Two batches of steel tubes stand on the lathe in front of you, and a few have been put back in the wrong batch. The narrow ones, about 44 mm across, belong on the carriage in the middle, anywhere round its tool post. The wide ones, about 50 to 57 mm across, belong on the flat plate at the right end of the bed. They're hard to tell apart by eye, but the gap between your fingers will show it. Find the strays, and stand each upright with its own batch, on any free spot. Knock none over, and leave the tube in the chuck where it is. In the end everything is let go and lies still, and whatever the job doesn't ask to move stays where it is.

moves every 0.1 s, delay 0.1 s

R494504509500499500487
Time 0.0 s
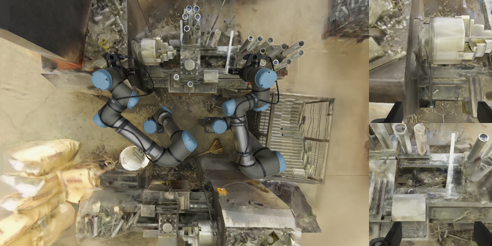C593 R585699326500588548600499501087 L417695323500587549600499502088

R489508519500498501487
R478516537499496501488
R472521548499494501500
R466526557498492500500
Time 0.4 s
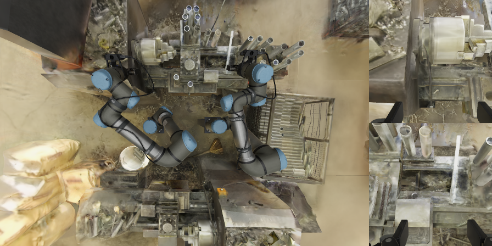C593 R580703335498588547600500504074 L417695323500587549600499502088

R464525559499491500500
R463525561499490499500
R463525561499490500500
R464526561498489500500
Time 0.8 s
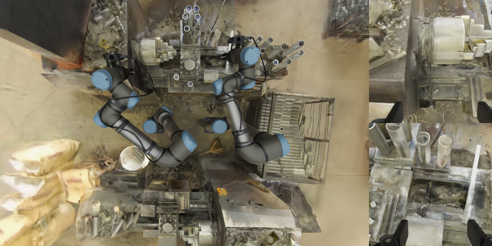C593 R567712356493589546599500515074 L417695323500587549600499502088

R463526561498488500500
R464526561498488499500
R464525561499488499500
R464526561498489500500
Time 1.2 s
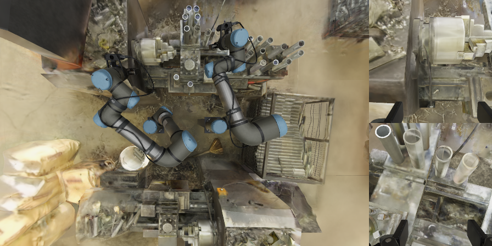C593 R554722378487590542596500530074 L417695323500587549600499502088

R463526561499489500500
R463526561498489500500
R464526560499490499500
R465525559499491499500
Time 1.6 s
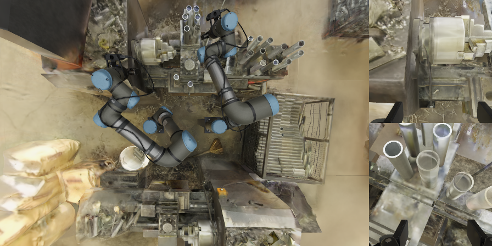C593 R541731400482591538591500542074 L417695323500587549600499502088

R466525556499493499500
R473519545499494500500
R479515533499496500500
R490508516
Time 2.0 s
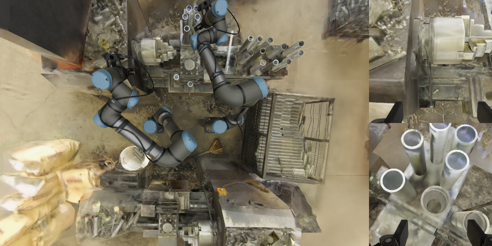C593 R529739419479591535587500550074 L417695323500587549600499502088

R495504507
hold
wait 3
R499509503
R497519506
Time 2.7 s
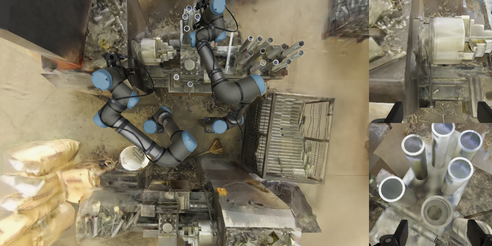C593 R527741422479591535586500551074 L417696323500587549600499502088

R496534509
R495543509
R496539507
R497529505
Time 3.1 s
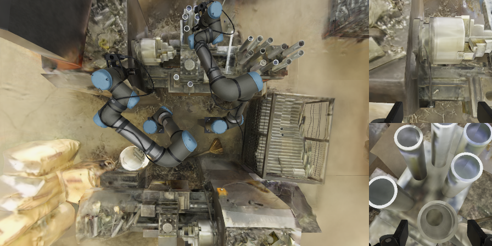C593 R526752425479591535586500551074 L417696323500587549600499502088

R499515502500500500460
R500508501500500500460
R500502500500500500460
R500501500500500500460
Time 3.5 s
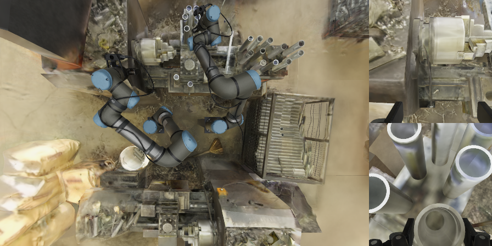C593 R525758426479591535586500551056 L417696323500587549600499502088

R500501500500500500460
R500501500500500500460
R500501500500500500460
hold
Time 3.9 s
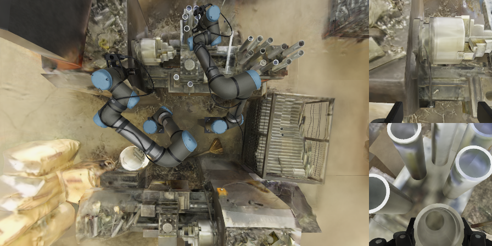C593 R525758426479591535586500551053 L417696323500587549600499502088

R500498499
R500495499
R500484499
R500474500
R500458502
R500450502
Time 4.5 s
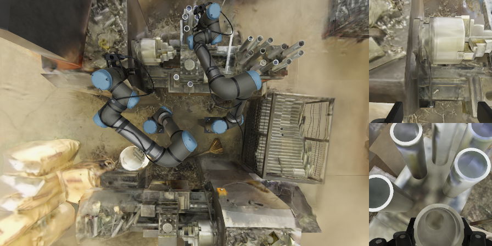C593 R525754425479592534586500551053 L417696323500587549600499502088

R500454501
R501463500
R501479500
R501487501
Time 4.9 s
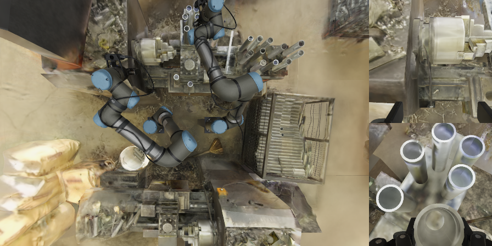C593 R525741425479592534586500551053 L417696323500587549600499502088

R501493501
R501494501
R500495501
R500496501
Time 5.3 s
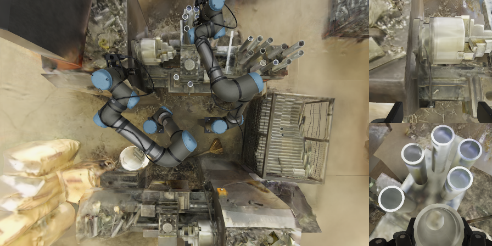C593 R526739426479592534586500551053 L417696323500587549600499502088

R500498500
hold
hold
hold
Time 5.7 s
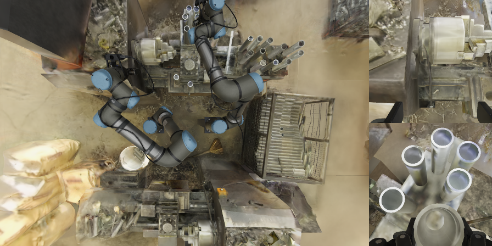C593 R526738426479591535586500551053 L417696323500587549600499502088

hold
R503489499
R505477497500501500490
R518459491500504500490
R528449485500506500490
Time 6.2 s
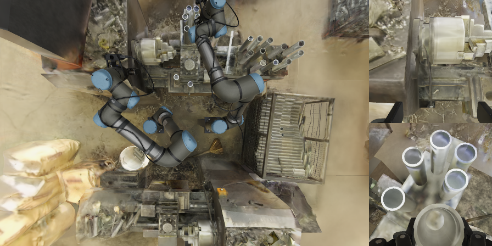C593 R527734425479591535586500551053 L417696323500587549600499502088

R546451477500509500490
R554458473500510500490
R564473467500512500490
R566480466500512500490
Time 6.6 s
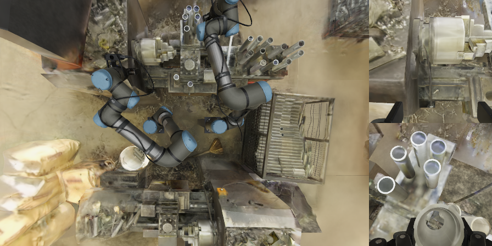C593 R543717417483591537591500541053 L417696323500587549600499502088

R568491464500513500490
R568494465500514499490
R568500465500515499490
R568501465500515500490
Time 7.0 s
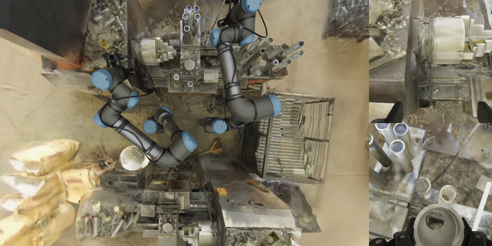C593 R568713404490591539597500525053 L417696323500587549600499502088

R568503465500516500490
R568502464500516500490
R568503464500516500490
R569504464500515500490
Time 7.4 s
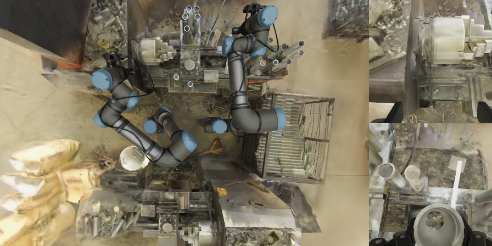C593 R593714391498591540600500506053 L417696323500587549600499502088

R568508465500515500490
R568511465500514500490
R566518466500514500490
R564523466500513500490
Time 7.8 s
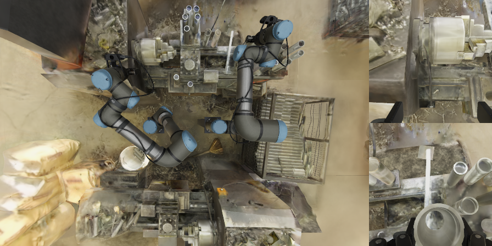C593 R618717379505591540599500487053 L417696323500587549600499502088

R558535469500512500490
R555544471500511500490
R541558479500509500490
R531567484499508500490
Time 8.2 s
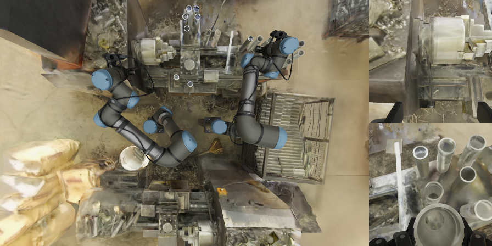C593 R639730368511591539596500472053 L417696323500587549600499502088

R515575492499505500490
R508577496
R501570499
R500562500
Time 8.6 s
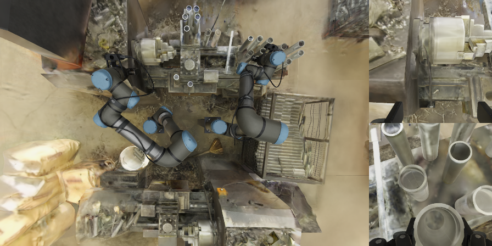C593 R645756365513591538594500467053 L417696323500587549600499502088

R500543500
R500531500
R500514500
R500508499
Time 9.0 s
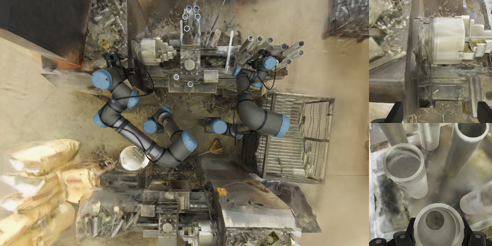C593 R645770365513591538594500467053 L417696323500587549600499502088

R500503500500500500522
R500502500500500500522
R500502500500500500522
R500502499499500500517
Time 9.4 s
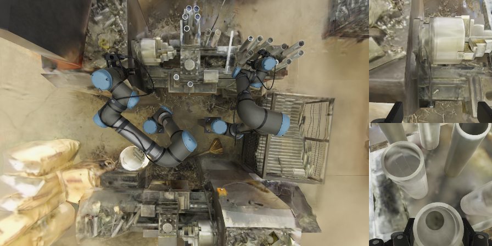C593 R645771365513591539594500467063 L417696323500587549600499502088

R500502499499500500505
hold
hold
hold
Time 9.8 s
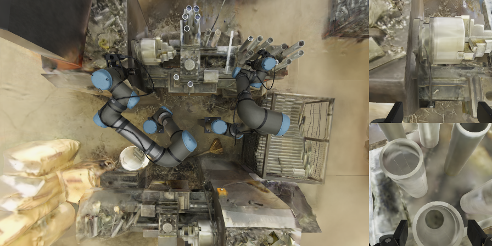C593 R645772365513592538594500467075 L417696323500587549600499502088

R500489499
R499478497
R504463501
R510457507
R524463524501500500495
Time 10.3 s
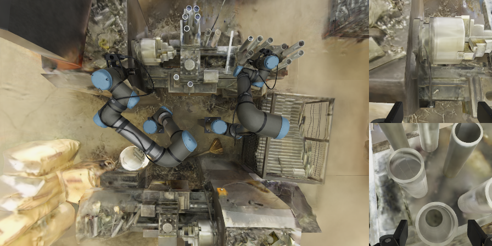C593 R646763365513592538594500467075 L417696323500587549600499502088

R533473535501500500495
R540489546500500500495
R541497548
R534504540
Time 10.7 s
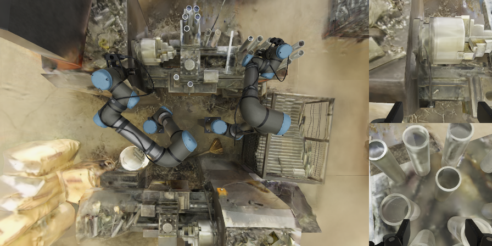C593 R657754378513591539594500467070 L417696323500587549600499502088

R526504530
R512503514
R505501506
hold
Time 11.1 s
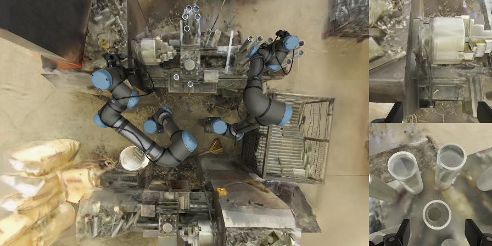C593 R666756388513591538594500467070 L417696323500587549600499502088

hold
R501509501
R502518503
R503533506
R504542507
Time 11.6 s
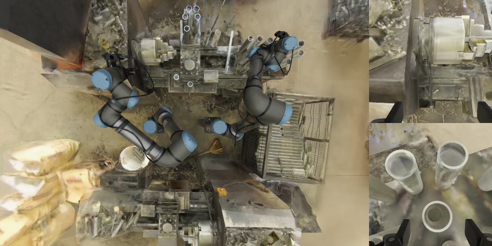C593 R666759389513591538594500467070 L417696323500587549600499502088

R503538506
R502528505
R501513502500500500460
R500507501500500500460
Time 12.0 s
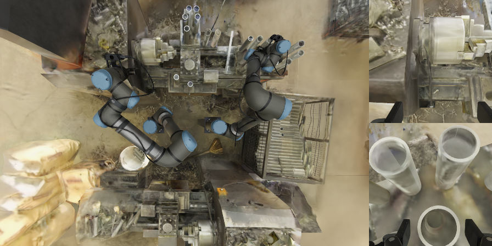C593 R667771391513591538594500467070 L417696323500587549600499502088

R500502499500500500460
R500501499500500500460
R500501499500500500460
R500501499500500500460
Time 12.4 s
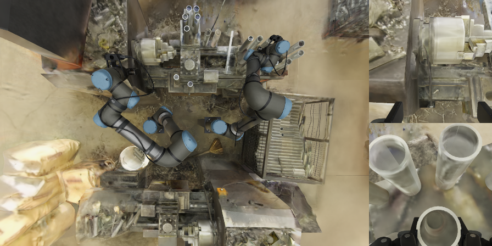C593 R667772392514591539594500467046 L417696323500587549600499502088

R500501499500500500460
hold
R500498499
R500495499
R500483499
R500471501
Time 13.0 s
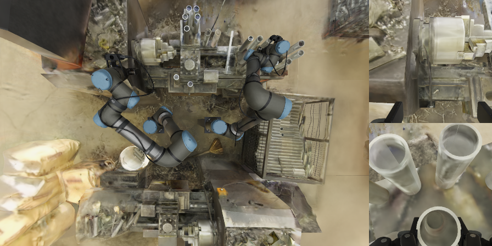C593 R667772391513592538594500467046 L417696323500587549600499502088

R501452502
R500442501
R500437501
R500440501
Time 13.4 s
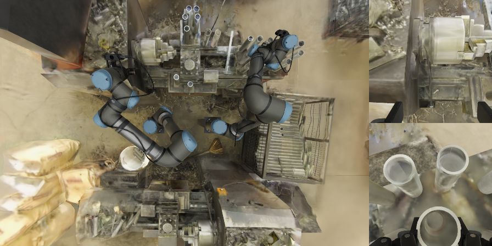C593 R667756391513592538594500467046 L417696323500587549600499502088

R500454501
R499464501
R499481500
R499489501
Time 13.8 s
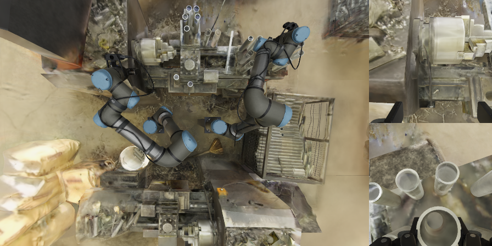C593 R667741391513592538594500467046 L417696323500587549600499502088

R499496501
R499497501
R500497501
R500498501
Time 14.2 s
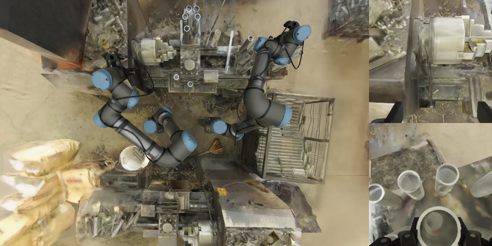C593 R667740391513591538594500467046 L417696323500587549600499502088

hold
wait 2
R497489500
R494478500500499500490
R481464501
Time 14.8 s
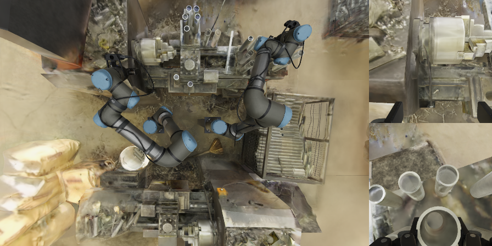C593 R666737391513591539594500467046 L417696323500587549600499502088

R470458502500497500490
R451463503
R441472503500497500490
R430489503499497500490
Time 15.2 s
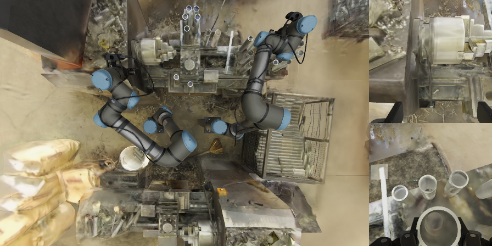C593 R654724392512591539595500470046 L417696323500587549600499502088

R429497503499496500490
R427508503499496500490
R428511503500496500490
R429516503500496500490
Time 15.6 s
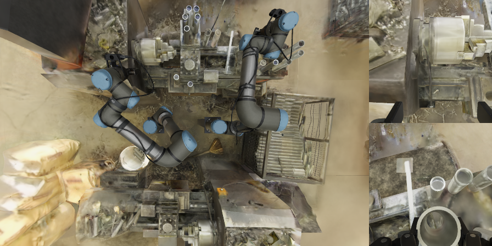C593 R627722393511591539597500474046 L417696323500587549600499502088

R429518504500495500490
R429519504500495500490
R429519504500495500490
R430519503500496500490
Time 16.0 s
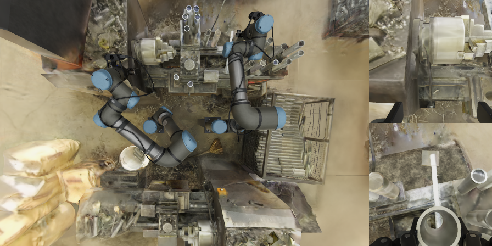C593 R601728395508591540598500480046 L417696323500587549600499502088

R430519503500496500490
R429519503500496500490
R429520503499496500490
R430522504499496500490
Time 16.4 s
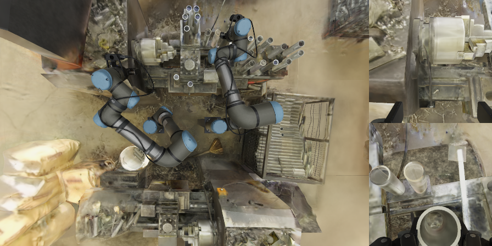C593 R575734396506591541599500485046 L417696323500587549600499502088

R431524503499496500490
R431526503500497500490
R431528503500497500490
R435532503
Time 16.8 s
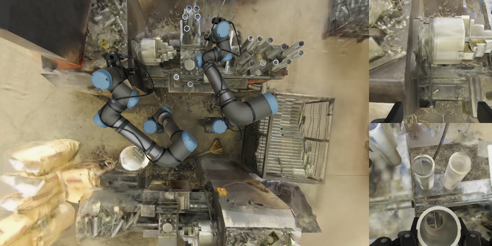C593 R553741397504591541599500489045 L417696323500587549600499502088

R439535503499497499490
R458538502
R475539501
R493532501
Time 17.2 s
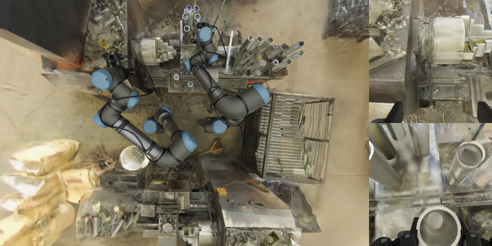C593 R530752398503591541600500493045 L417696323500587549600499502088

R497527499
R501515500
R501509499
R500503500500500500524
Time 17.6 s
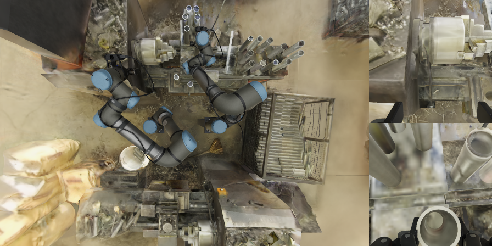C593 R529761398503591541600500493045 L417696323500587549600499502088

R501503500500500500524
R501503499500500500524
R501503499499500500520
R501503499499500500508
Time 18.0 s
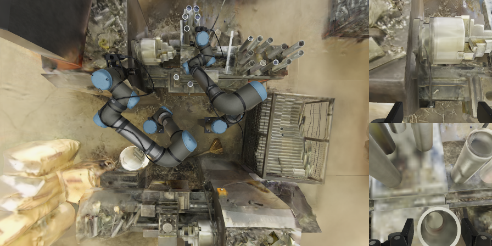C593 R529762398503591541600500493066 L417696323500587549600499502088

hold
hold
hold
R500490498
R500479496
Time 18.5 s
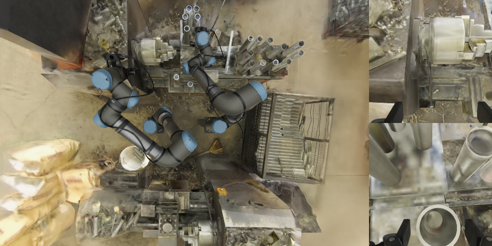C593 R529762398503591540600500493069 L417696323500587549600499502088

R502463497500501500500
R504455501501502500500
R513463514501508500505
R521476526501513500505
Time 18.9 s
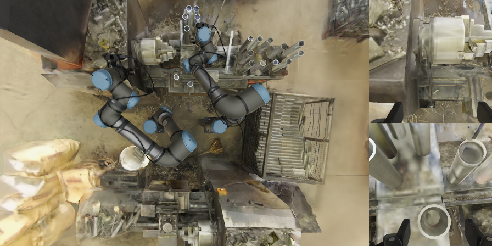C593 R530750397504591540600500491070 L417696323500587549600499502088

R528495539500521500505
R530506543500525500500
R531516546500528500500
R530519545500527500500
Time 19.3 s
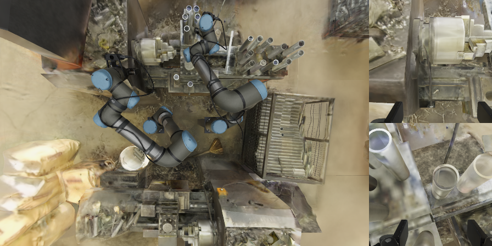C593 R540748411514591538594500465075 L417696323500587549600499502088

R524518537500520500500
R519514529500513500500
R510508514500505500500
R504503506
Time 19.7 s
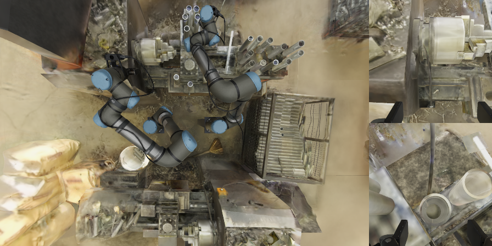C593 R548754424523591534583500445075 L417696323500587549600499502088

hold
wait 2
R501508502
R501517504
R503533507
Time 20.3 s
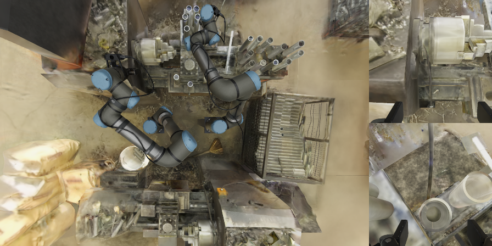C593 R548756425523591534583500444075 L417696323500587549600499502088

R505542508
R505539506
R504529504
R502514502500500500460
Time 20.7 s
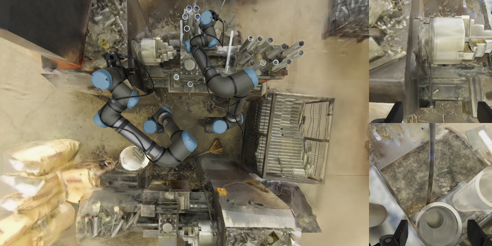C593 R550768427523591534583500444075 L417696323500587549600499502088

R501507501500500500460
R500502500500500500460
R500502500499500500460
R500502500499500500460
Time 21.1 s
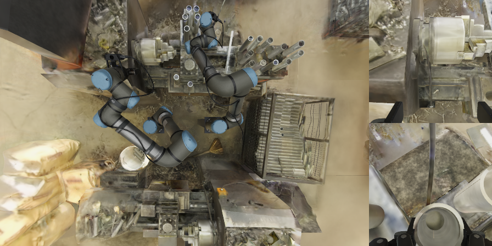C593 R550771428523591534583500444052 L417696323500587549600499502088

R500502500499500500460
R501502499500500500460
hold
R501498499
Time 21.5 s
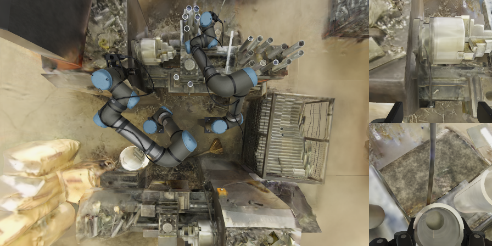C593 R550771428523591534583500444052 L417696323500587549600499502088

R500493499
R500478499
R500462501
R499440502
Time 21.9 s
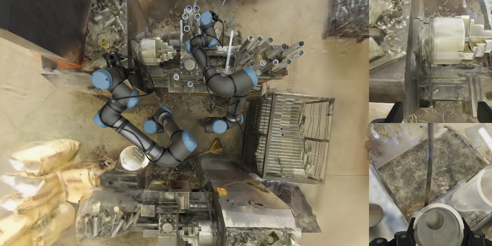C593 R550768427523592533583499444052 L417696323500587549600499502088

R500431501
R500426501
R500428501
R500443501
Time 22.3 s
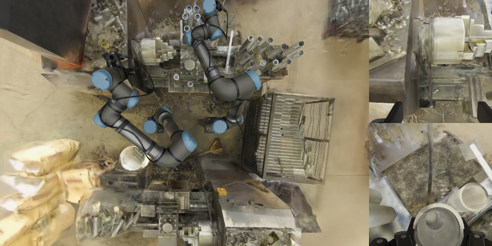C593 R550745427523592533583499444052 L417696323500587549600499502088

R502456500
R502477500
R501486501
R500494501
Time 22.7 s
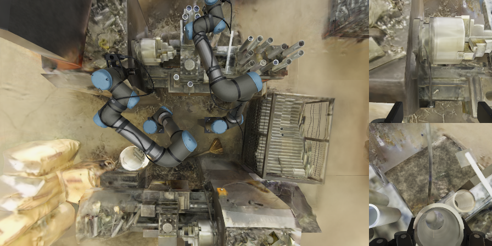C593 R551733427523592533583499444052 L417696323500587549600499502088

R500495501
R500496500
R500496500
R500496500
R500497500
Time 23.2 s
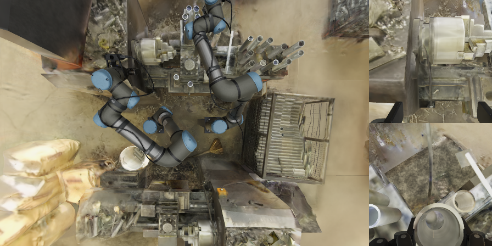C593 R550732427523591533583500444052 L417696323500587549600499502088

R500498500
hold
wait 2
R504489499
R508478498
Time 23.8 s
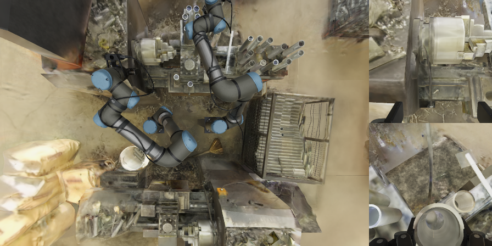C593 R551731427523591533583500444052 L417696323500587549600499502088

R526467492
R541465487
R560472481
R566483479
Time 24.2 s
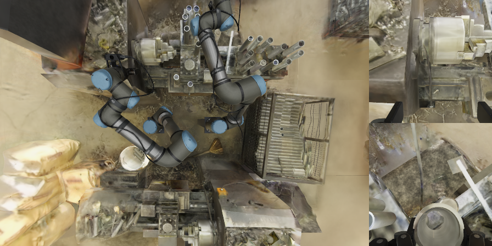C593 R561720425523591534583500444052 L417696323500587549600499502088

R572496477
R571500477
R572504477
R572504477
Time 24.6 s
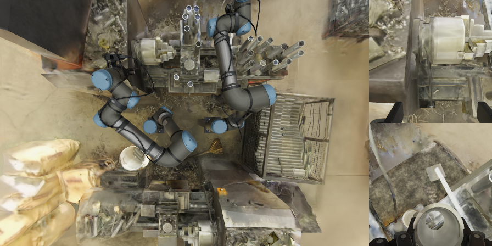C593 R587717417523591534583500444052 L417696323500587549600499502088

R572505478
R572505477
R571505478
R572505477
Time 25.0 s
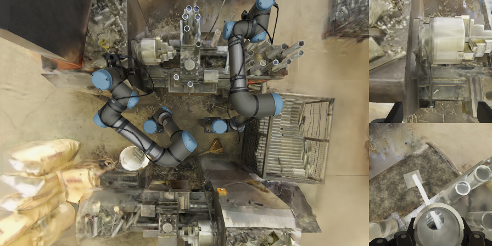C593 R613718409523591534583500444052 L417696323500587549600499502088

R571506477
R572506477
R570512478
R570518478
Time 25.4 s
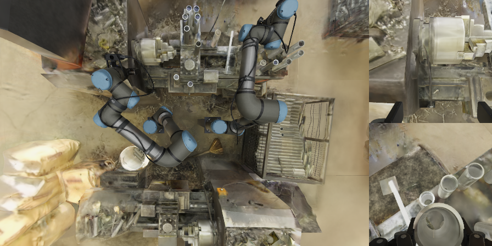C593 R640720401523591534583500444052 L417696323500587549600499502088

R560534481
R552543484
R532559490
R519567494
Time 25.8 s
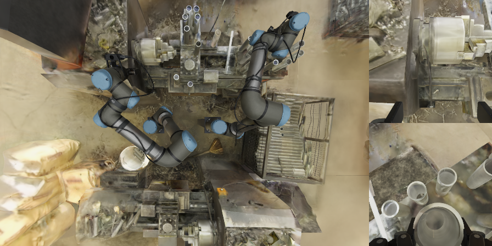C593 R661731394523591534583500444052 L417696323500587549600499502088

R505576498
R502577499
R500571499
R500563499
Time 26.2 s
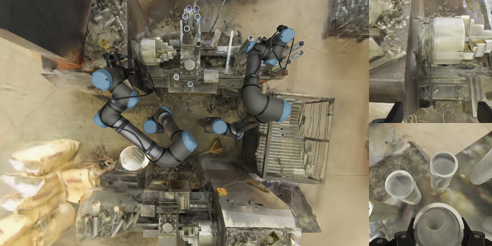C593 R664756393523591534583500444052 L417696323500587549600499502088

R500544500
R500532499
R500516499
R499510499
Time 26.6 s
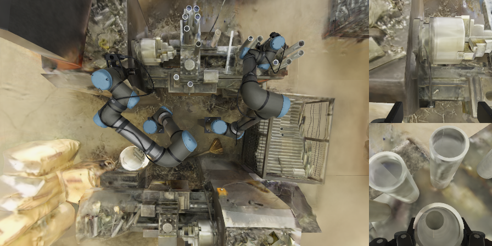C593 R664770393523591534583500444052 L417696323500587549600499502088

R499504500500500500523
R499504499500500500523
R499504499499500500523
R499504499499500501519
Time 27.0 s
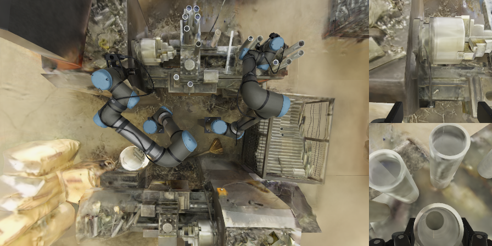C593 R664771393523591534583500444062 L417696323500587549600499502088

R499503500499500501507
R500502500
hold
hold
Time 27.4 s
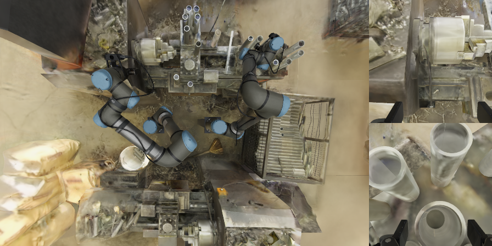C593 R664772393523591534583500444075 L417696323500587549600499502088

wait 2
R499491498
R497482497
R494464495
R492454495
R485456503501500499495
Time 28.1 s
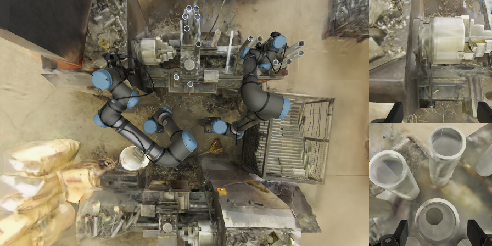C593 R663765392522592533583500444075 L417696323500587549600499502088

R479466512501500499495
R467482528500500500495
R460490537
R456500543
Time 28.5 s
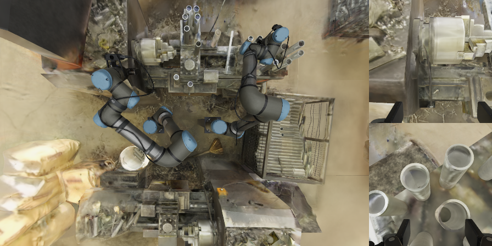C593 R655754397523591533583500444070 L417696323500587549600499502088

R458505542
R467506534
R475505526
R487503512
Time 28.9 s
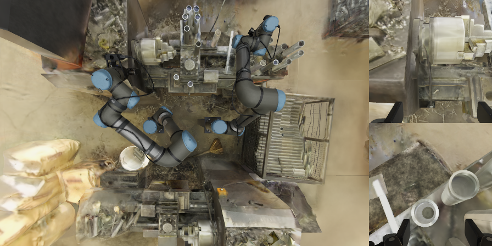C593 R642755410523592533583500444070 L417696323500587549600499502088

R494501505
hold
hold
R500509502
R501518504
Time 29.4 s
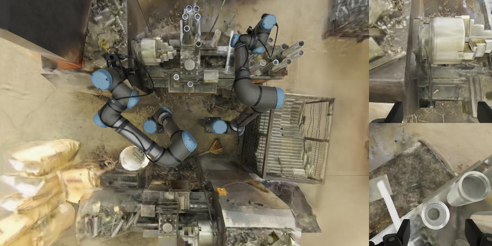C593 R639756413523592533583500444070 L417696323500587549600499502088

R503533506
R505541507
R505537505
R504528504
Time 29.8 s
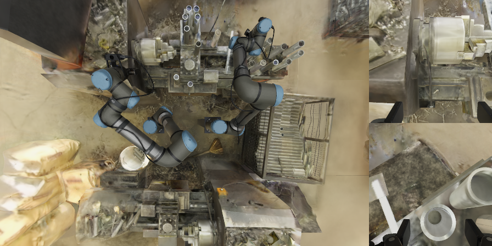C593 R640767415523591533583500444070 L417696323500587549600499502088

R502514502500500500460
R501507501500500500460
R500501500500500500460
R500501499500500500460
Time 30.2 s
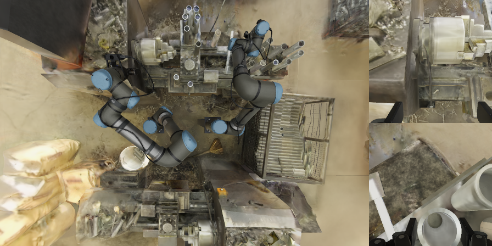C593 R640772416523591533583500444050 L417696323500587549600499502088

R500501500500500500460
R500501500500500500460
R500501499500500500460
hold
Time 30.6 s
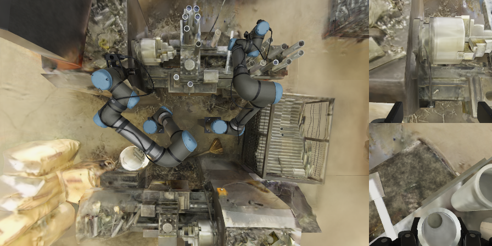C593 R640772416523591534583500444045 L417696323500587549600499502088

R500498499
R500495499
R500484499
R500473501
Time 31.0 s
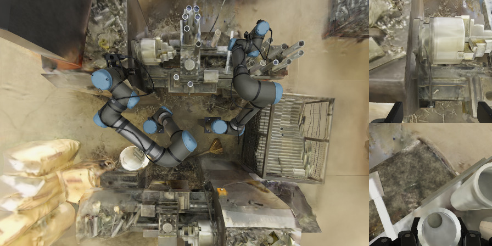C593 R640772416523592533583500444045 L417696323500587549600499502088

R498467503
R496470503
R496481502
R498488502
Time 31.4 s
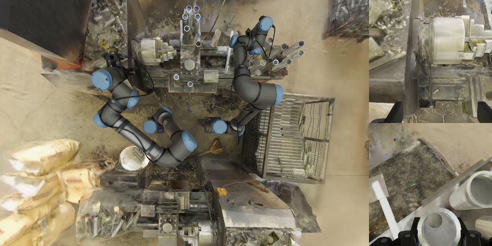C593 R640764416523592533583500444045 L417696323500587549600499502088

R500495501
R500495501
R500495501
R500495501
R500497501
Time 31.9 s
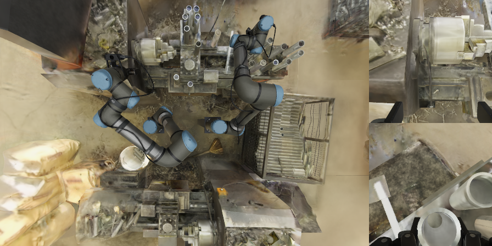C593 R639762416523592533583500444045 L417696323500587549600499502088

R500498501
hold
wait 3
R495490501
R490480502
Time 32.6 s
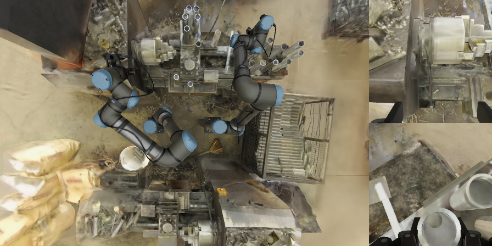C593 R639761416523591533583500443045 L417696323500587549600499502088

R474464504
R463457505
R449453506
R445455507
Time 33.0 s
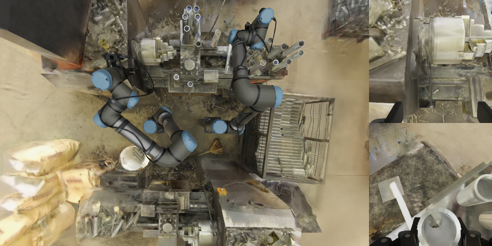C593 R629748418523591534583500444045 L417696323500587549600499502088

R439459508
R437462509
R435466508
R435467508
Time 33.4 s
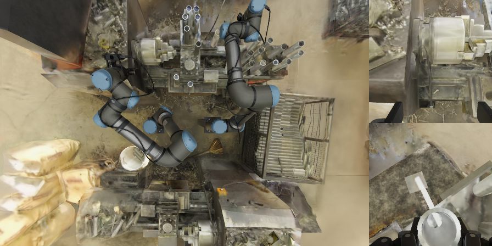C593 R607733420523591534583500444045 L417696323500587549600499502088

R434470508
R433472509
R431479510
R430485510
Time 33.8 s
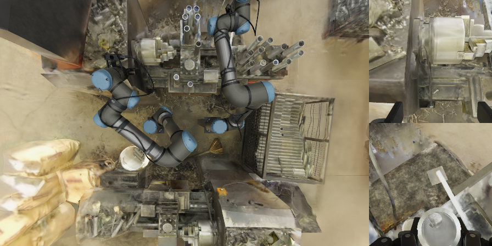C593 R583721423523591534583500444045 L417696323500587549600499502088

R432500509
R435510509
R449532507
R461544506
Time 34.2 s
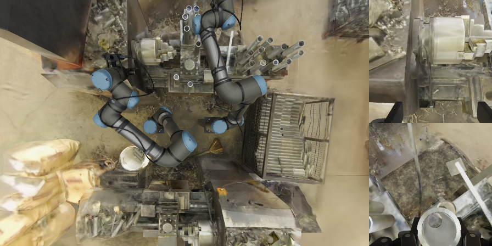C593 R558721426523591534583500444045 L417696323500587549600499502088

R480564502
R489572501
R498579500
R499578500
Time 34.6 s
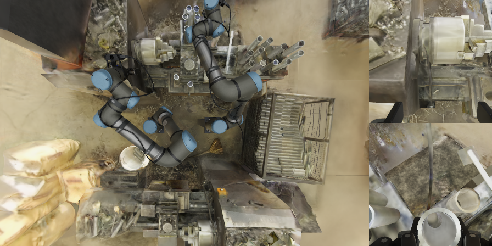C593 R550742428523591534583501444045 L417696323500587549600499502088

R500570499
R501561499
R501542499
R501531499
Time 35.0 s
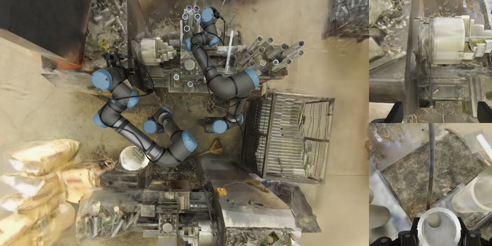C593 R550765428523591534583501444045 L417696323500587549600499502088

R501516499
R501510499
R501505499499500500525
R501505499499500500525
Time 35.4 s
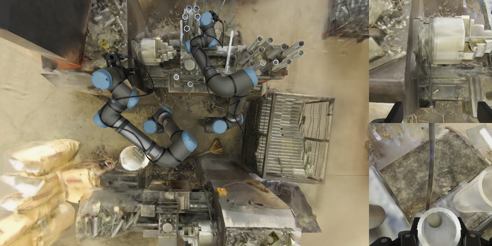C593 R550770428523591534583501444045 L417696323500587549600499502088

R501505499499500500525
R501503499500500499520
R501502500500500500508
hold
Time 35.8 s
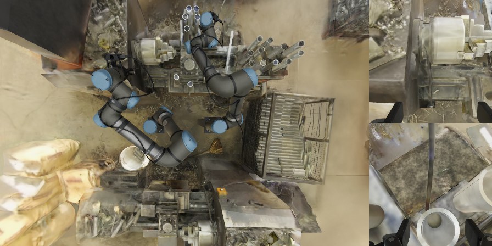C593 R550771428523591534582500443070 L417696323500587549600499502088

hold
hold
hold
R499491498
R498482497
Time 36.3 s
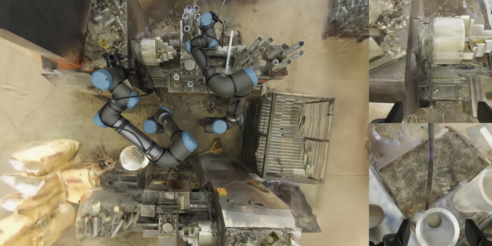C593 R550771427523591534583500444070 L417696323500587549600499502088

R498468494500497500500
R499459494500494500500
R509463493500486500505
R519471494501480500505
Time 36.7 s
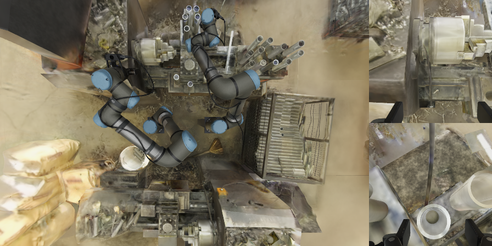C593 R550760426521592534585500448070 L417696323500587549600499502088

R528483495501475500505
R529489496500474500500
R531495497500474500500
R533498497500475500500
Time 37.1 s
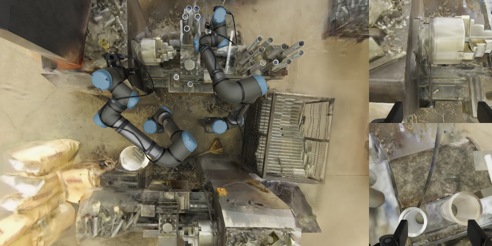C593 R560755424510591539597500476075 L417696323500587549600499502088

R530500497500480500500
R527500497500485500500
R515499498500492501500
R507498499501497501500
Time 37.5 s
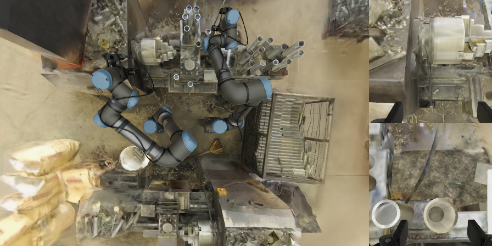C593 R570755423501592540600499500075 L417696323500587549600499502088

hold
hold
hold
hold
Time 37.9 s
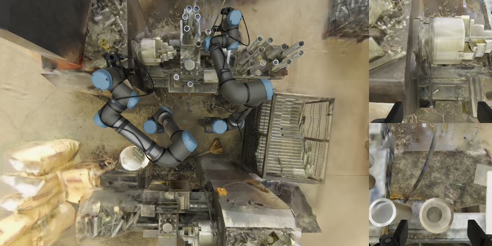C593 R571755423499591541600500501075 L417696323500587549600499502088

hold
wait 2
R500509502
R500519504
R500534507
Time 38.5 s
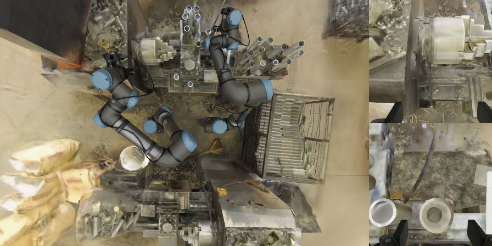C593 R571756424499591541600500501075 L417696323500587549600499502088

R500543508
R501539507
R501530506
R501515503499500500460
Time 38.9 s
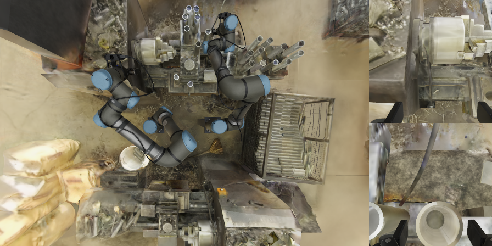C593 R571768426499591541600500501075 L417696323500587549600499502088

R500508501499500500460
R500502500499500500460
R500502500500500500460
R500502500500500500460
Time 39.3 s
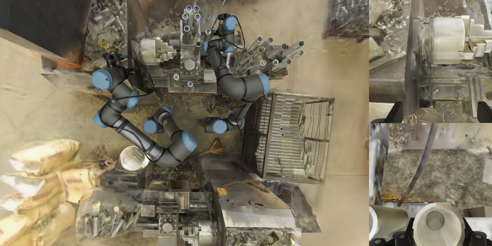C593 R571771427499591541600500501054 L417696323500587549600499502088

R500502500500500500460
R500502500499500500460
hold
R500499500
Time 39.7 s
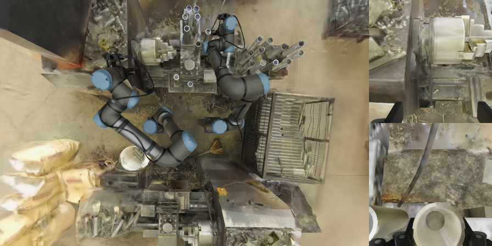C593 R571771427499591541600500501054 L417696323500587549600499502088

R500496499
R501485499
R501474500
R504467501
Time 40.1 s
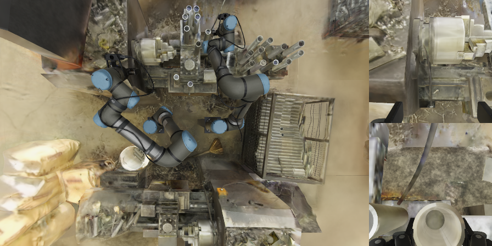C593 R571769426500592539600500501054 L417696323500587549600499502088

R506470500
R505481500
R502489501
R500495501
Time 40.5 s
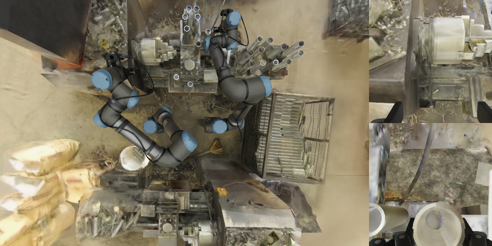C593 R572761426500592539600500501054 L417696323500587549600499502088

R500496501
R500496501
R500496501
R500496501
R500498500
hold
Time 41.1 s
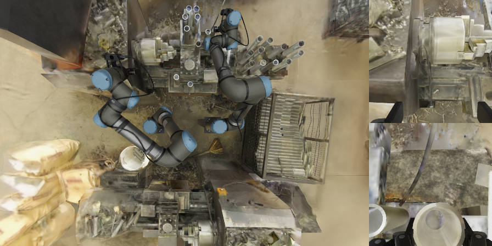C593 R572761426499592540600500501054 L417696323500587549600499502088

hold
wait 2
R507492498
R514483496
R531470490500501500490
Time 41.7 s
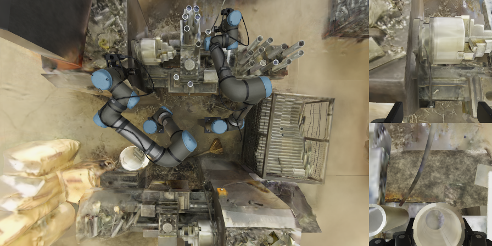C593 R574759426499592540600500501054 L417696323500587549600499502088

R542463486
R555462481501502500490
R559464480501502500490
R563468478500503500490
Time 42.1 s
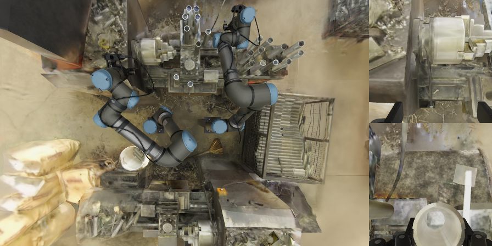C593 R589747420500591541600500499054 L417696323500587549600499502088

R563470478499503500490
R563471478500503500490
R564472478500503500490
R565473477500503500490
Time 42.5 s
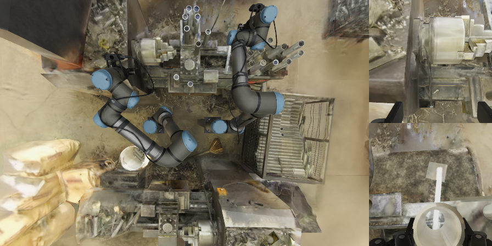C593 R613736412501592540600500495054 L417696323500587549600499502088

R565473478500503500490
R565474478501503500490
R565474478500503500490
R566476477500503500490
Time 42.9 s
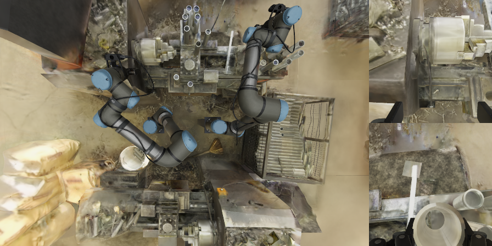C593 R637727404503591540600500492054 L417696323500587549600499502088

R566479478500503500490
R568489477500503500490
R568492477500503500490
R566506478
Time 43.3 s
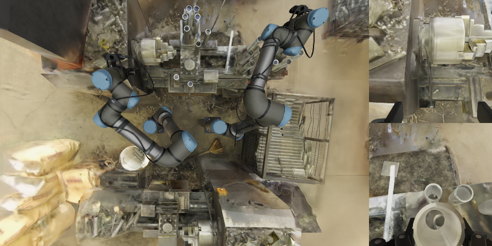C593 R661719396505591541599500488054 L417696323500587549600499502088

R561516480500502500490
R548536484
R537546488500502500490
R520563493
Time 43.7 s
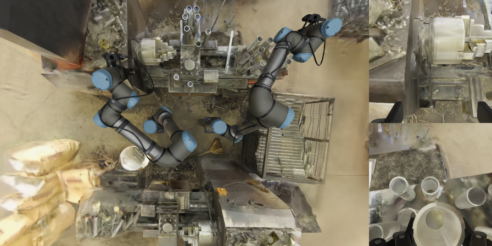C593 R682726389506591541599500485054 L417696323500587549600499502088

R511570497
R502576499
R501576500
R499568500
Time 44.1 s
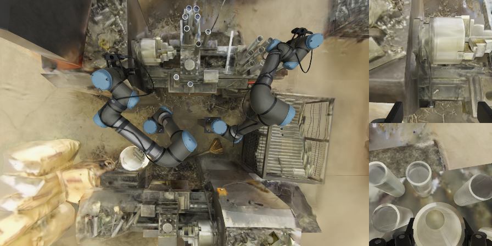C593 R686751388506591541599500484054 L417696323500587549600499502088

R500559500
R500540500
R499529500
R499514500
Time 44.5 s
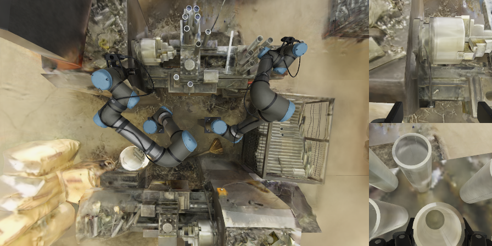C593 R686769388506591541599500484054 L417696323500587549600499502088

R499509500
R500503500499501500521
R500503500499501500521
R500503500499501500521
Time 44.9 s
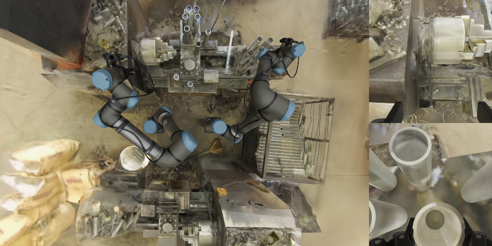C593 R686771388507591540599500484056 L417696323500587549600499502088

R499503501500500500516
R499502501
hold
R499502499
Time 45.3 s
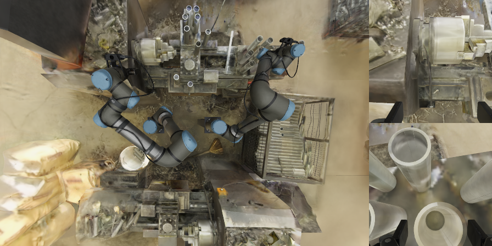C593 R686772388507591540599500484075 L417696323500587549600499502088

hold
hold
hold
hold
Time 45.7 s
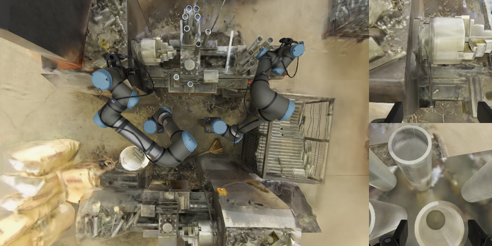C593 R686772388507591540599500484075 L417696323500587549600499502088

R500489497
R500478495
R504464483
R509457473
R516464456500500500495
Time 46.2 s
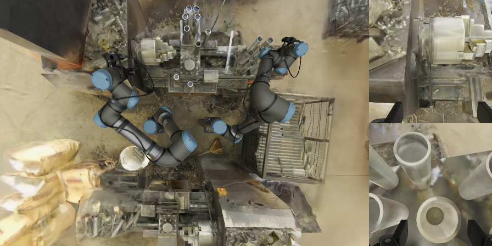C593 R687765384507592540599500484075 L417696323500587549600499502088

R521475446500500500495
R521487451500500500495
R517492462
R508497482
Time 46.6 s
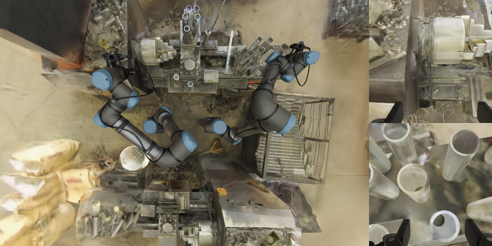C593 R693756368507592540599500484070 L417696323500587549600499502088

R504498491
R500498500
R500498500
R500498500
R500498500
R500498500
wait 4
R501509502
R502518503
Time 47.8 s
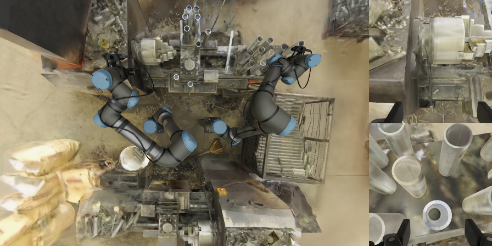C593 R695756365507591540599500484070 L417696323500587549600499502088

R502534506
R501543508
R500540508
R500530506
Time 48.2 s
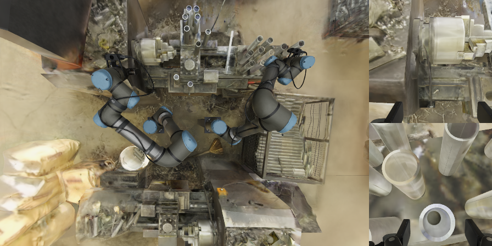C593 R696766367507591540599500484070 L417696323500587549600499502088

R500516502500500500460
R500509500500500500460
R499504499500500500460
R499503500499500501460
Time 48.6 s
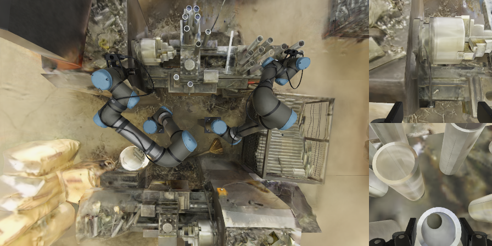C593 R696771368507591541599500484050 L417696323500587549600499502088

R499503499499500501460
R500503499499500501460
R500503499500500500460
R500503499
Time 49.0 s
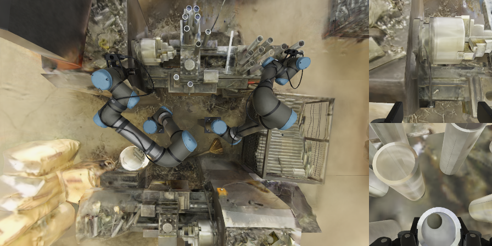C593 R696771368507591540599500484045 L417696323500587549600499502088

R500500499
R499497499
R499485499
R500472500
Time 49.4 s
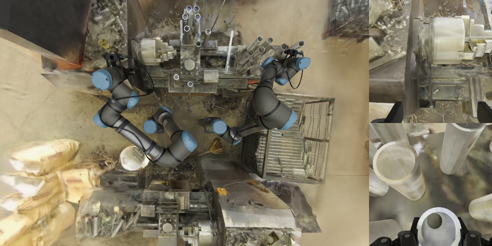C593 R696771368506591540599500484045 L417696323500587549600499502088

R501452502
R501442501
R501438501
R500441501
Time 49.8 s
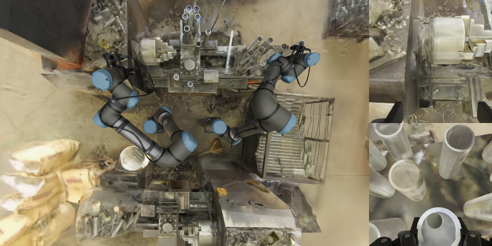C593 R696756368506592540599500484045 L417696323500587549600499502088

R500454502
R499464502
R499481501
R499489501
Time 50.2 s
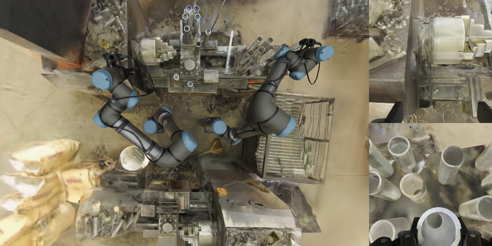C593 R695741368506592540599500484045 L417696323500587549600499502088

R500497501
R500497501
R500497501
R500497501
R500498500
hold
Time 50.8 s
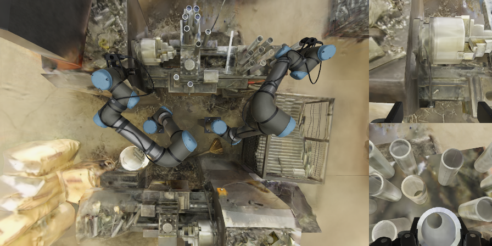C593 R695740368507591540599500484045 L417696323500587549600499502088

hold
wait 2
R497489501
R495478503
R481461510500499500490
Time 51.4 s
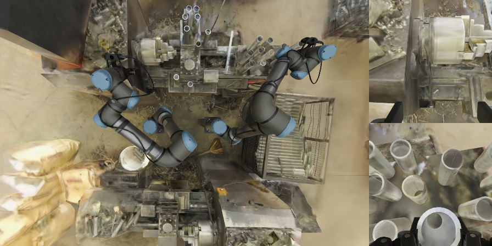C593 R695737368507591540599500484045 L417696323500587549600499502088

R470455515
R452459523500497500490
R444469528
R434484532500497500490
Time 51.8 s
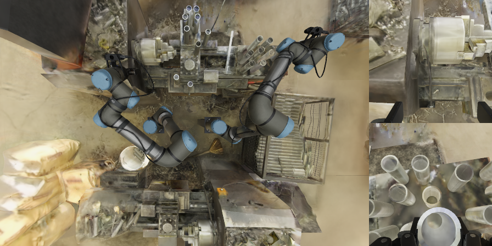C593 R683723374506591540599500486045 L417696323500587549600499502088

R432493533500498500490
R431504533500497500490
R432507533500497500490
R432512532500497500490
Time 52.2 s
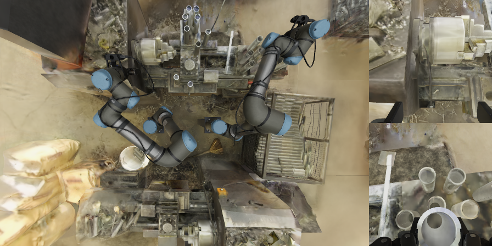C593 R658720386505591540599500489045 L417696323500587549600499502088

R432513532500497500490
R432514533500497500490
R432514533500497500490
R432516533500497500490
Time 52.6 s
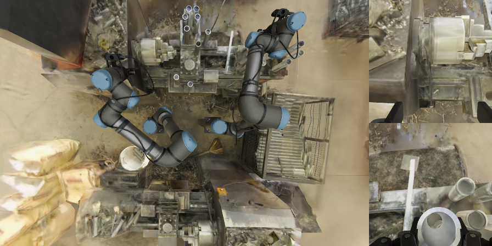C593 R636724396503591541600500493045 L417696323500587549600499502088

R432517533
R433519533500497500490
R434521533
R435524532500497500490
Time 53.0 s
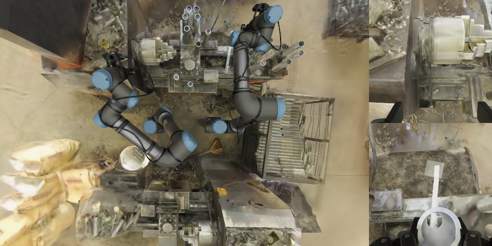C593 R608730409502591541600500496045 L417696323500587549600499502088

R435527532500497500490
R439535530
R442541529500498500490
R451552524
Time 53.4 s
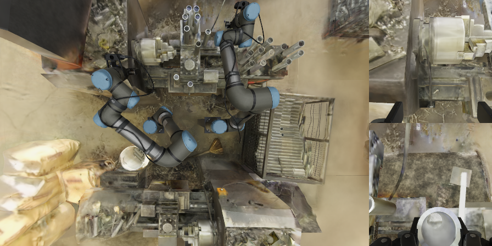C593 R585740420500591541600500500045 L417696323500587549600499502088

R458560521
R475562513
R486560507
R496544501
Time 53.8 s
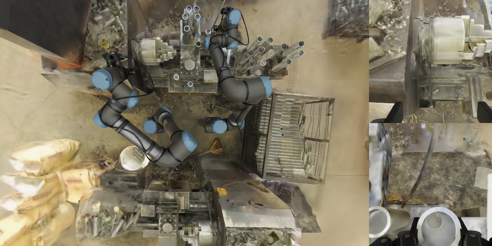C593 R571760427500591541600500500045 L417696323500587549600499502088

R498532500
R500515499
R500509499
R500503500499499500524
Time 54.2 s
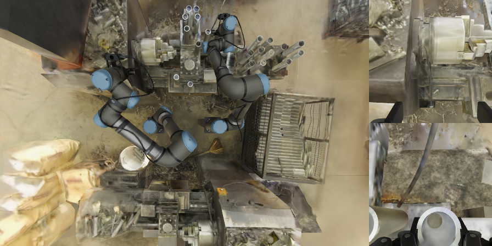C593 R571770427500591541600500500045 L417696323500587549600499502088

R500503500499499500524
R500503500499499500524
R501502499500500500520
R501502499500500500508
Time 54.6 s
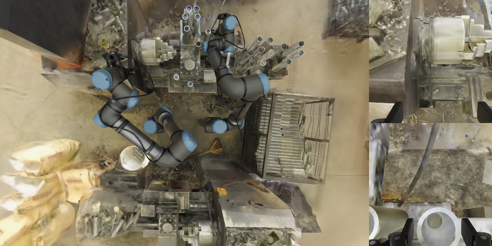C593 R571770427500591541600500501062 L417696323500587549600499502088

R500502499
hold
hold
R500491498
R500481496
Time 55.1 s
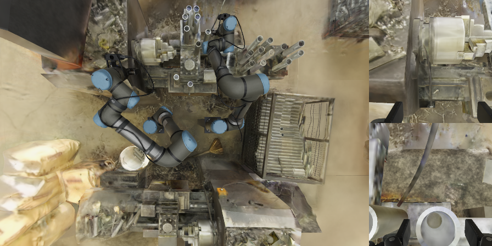C593 R571771427500591541600500501070 L417696323500587549600499502088

R500461493
R499447491
R499439489501500500518
R499439488501500500518
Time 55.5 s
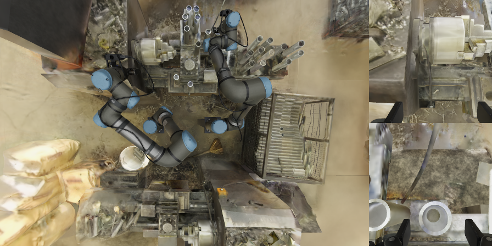C593 R571758424500592540600500501070 L417696323500587549600499502088

R499451490500500500517
R499462493500500500505
R499481497
R499490499
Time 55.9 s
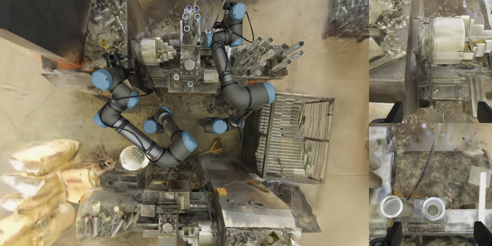C593 R571742420500592540600500501087 L417696323500587549600499502088

R499498500
R499498500
R499498500
hold
hold
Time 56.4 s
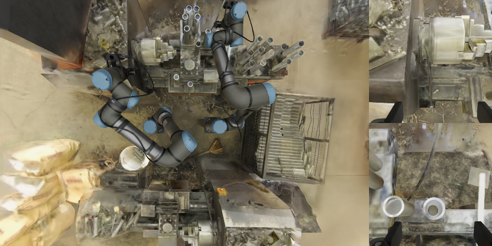C593 R571740420500592540600500501087 L417696323500587549600499502088

hold
hold
hold
hold
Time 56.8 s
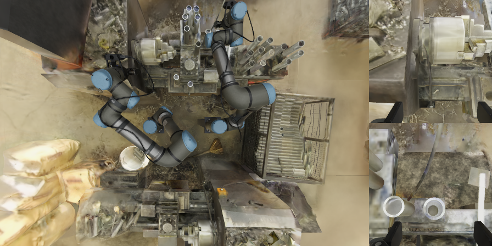C593 R571740420500591540600500501087 L417696323500587549600499502088

hold
hold
hold
hold
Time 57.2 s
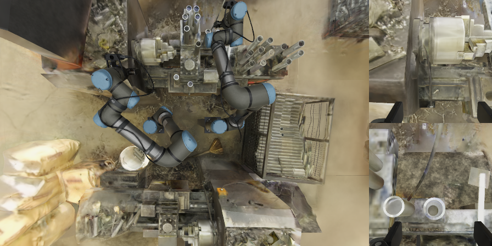C593 R571740420500591540600500501087 L417696323500587549600499502088

hold
hold
hold
hold
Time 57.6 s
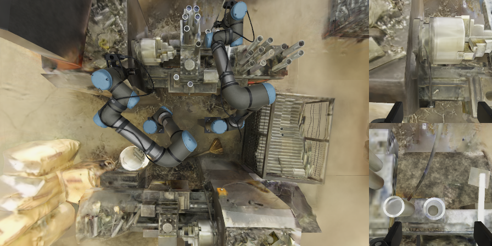C593 R571740420500591540600500501087 L417696323500587549600499502088

done
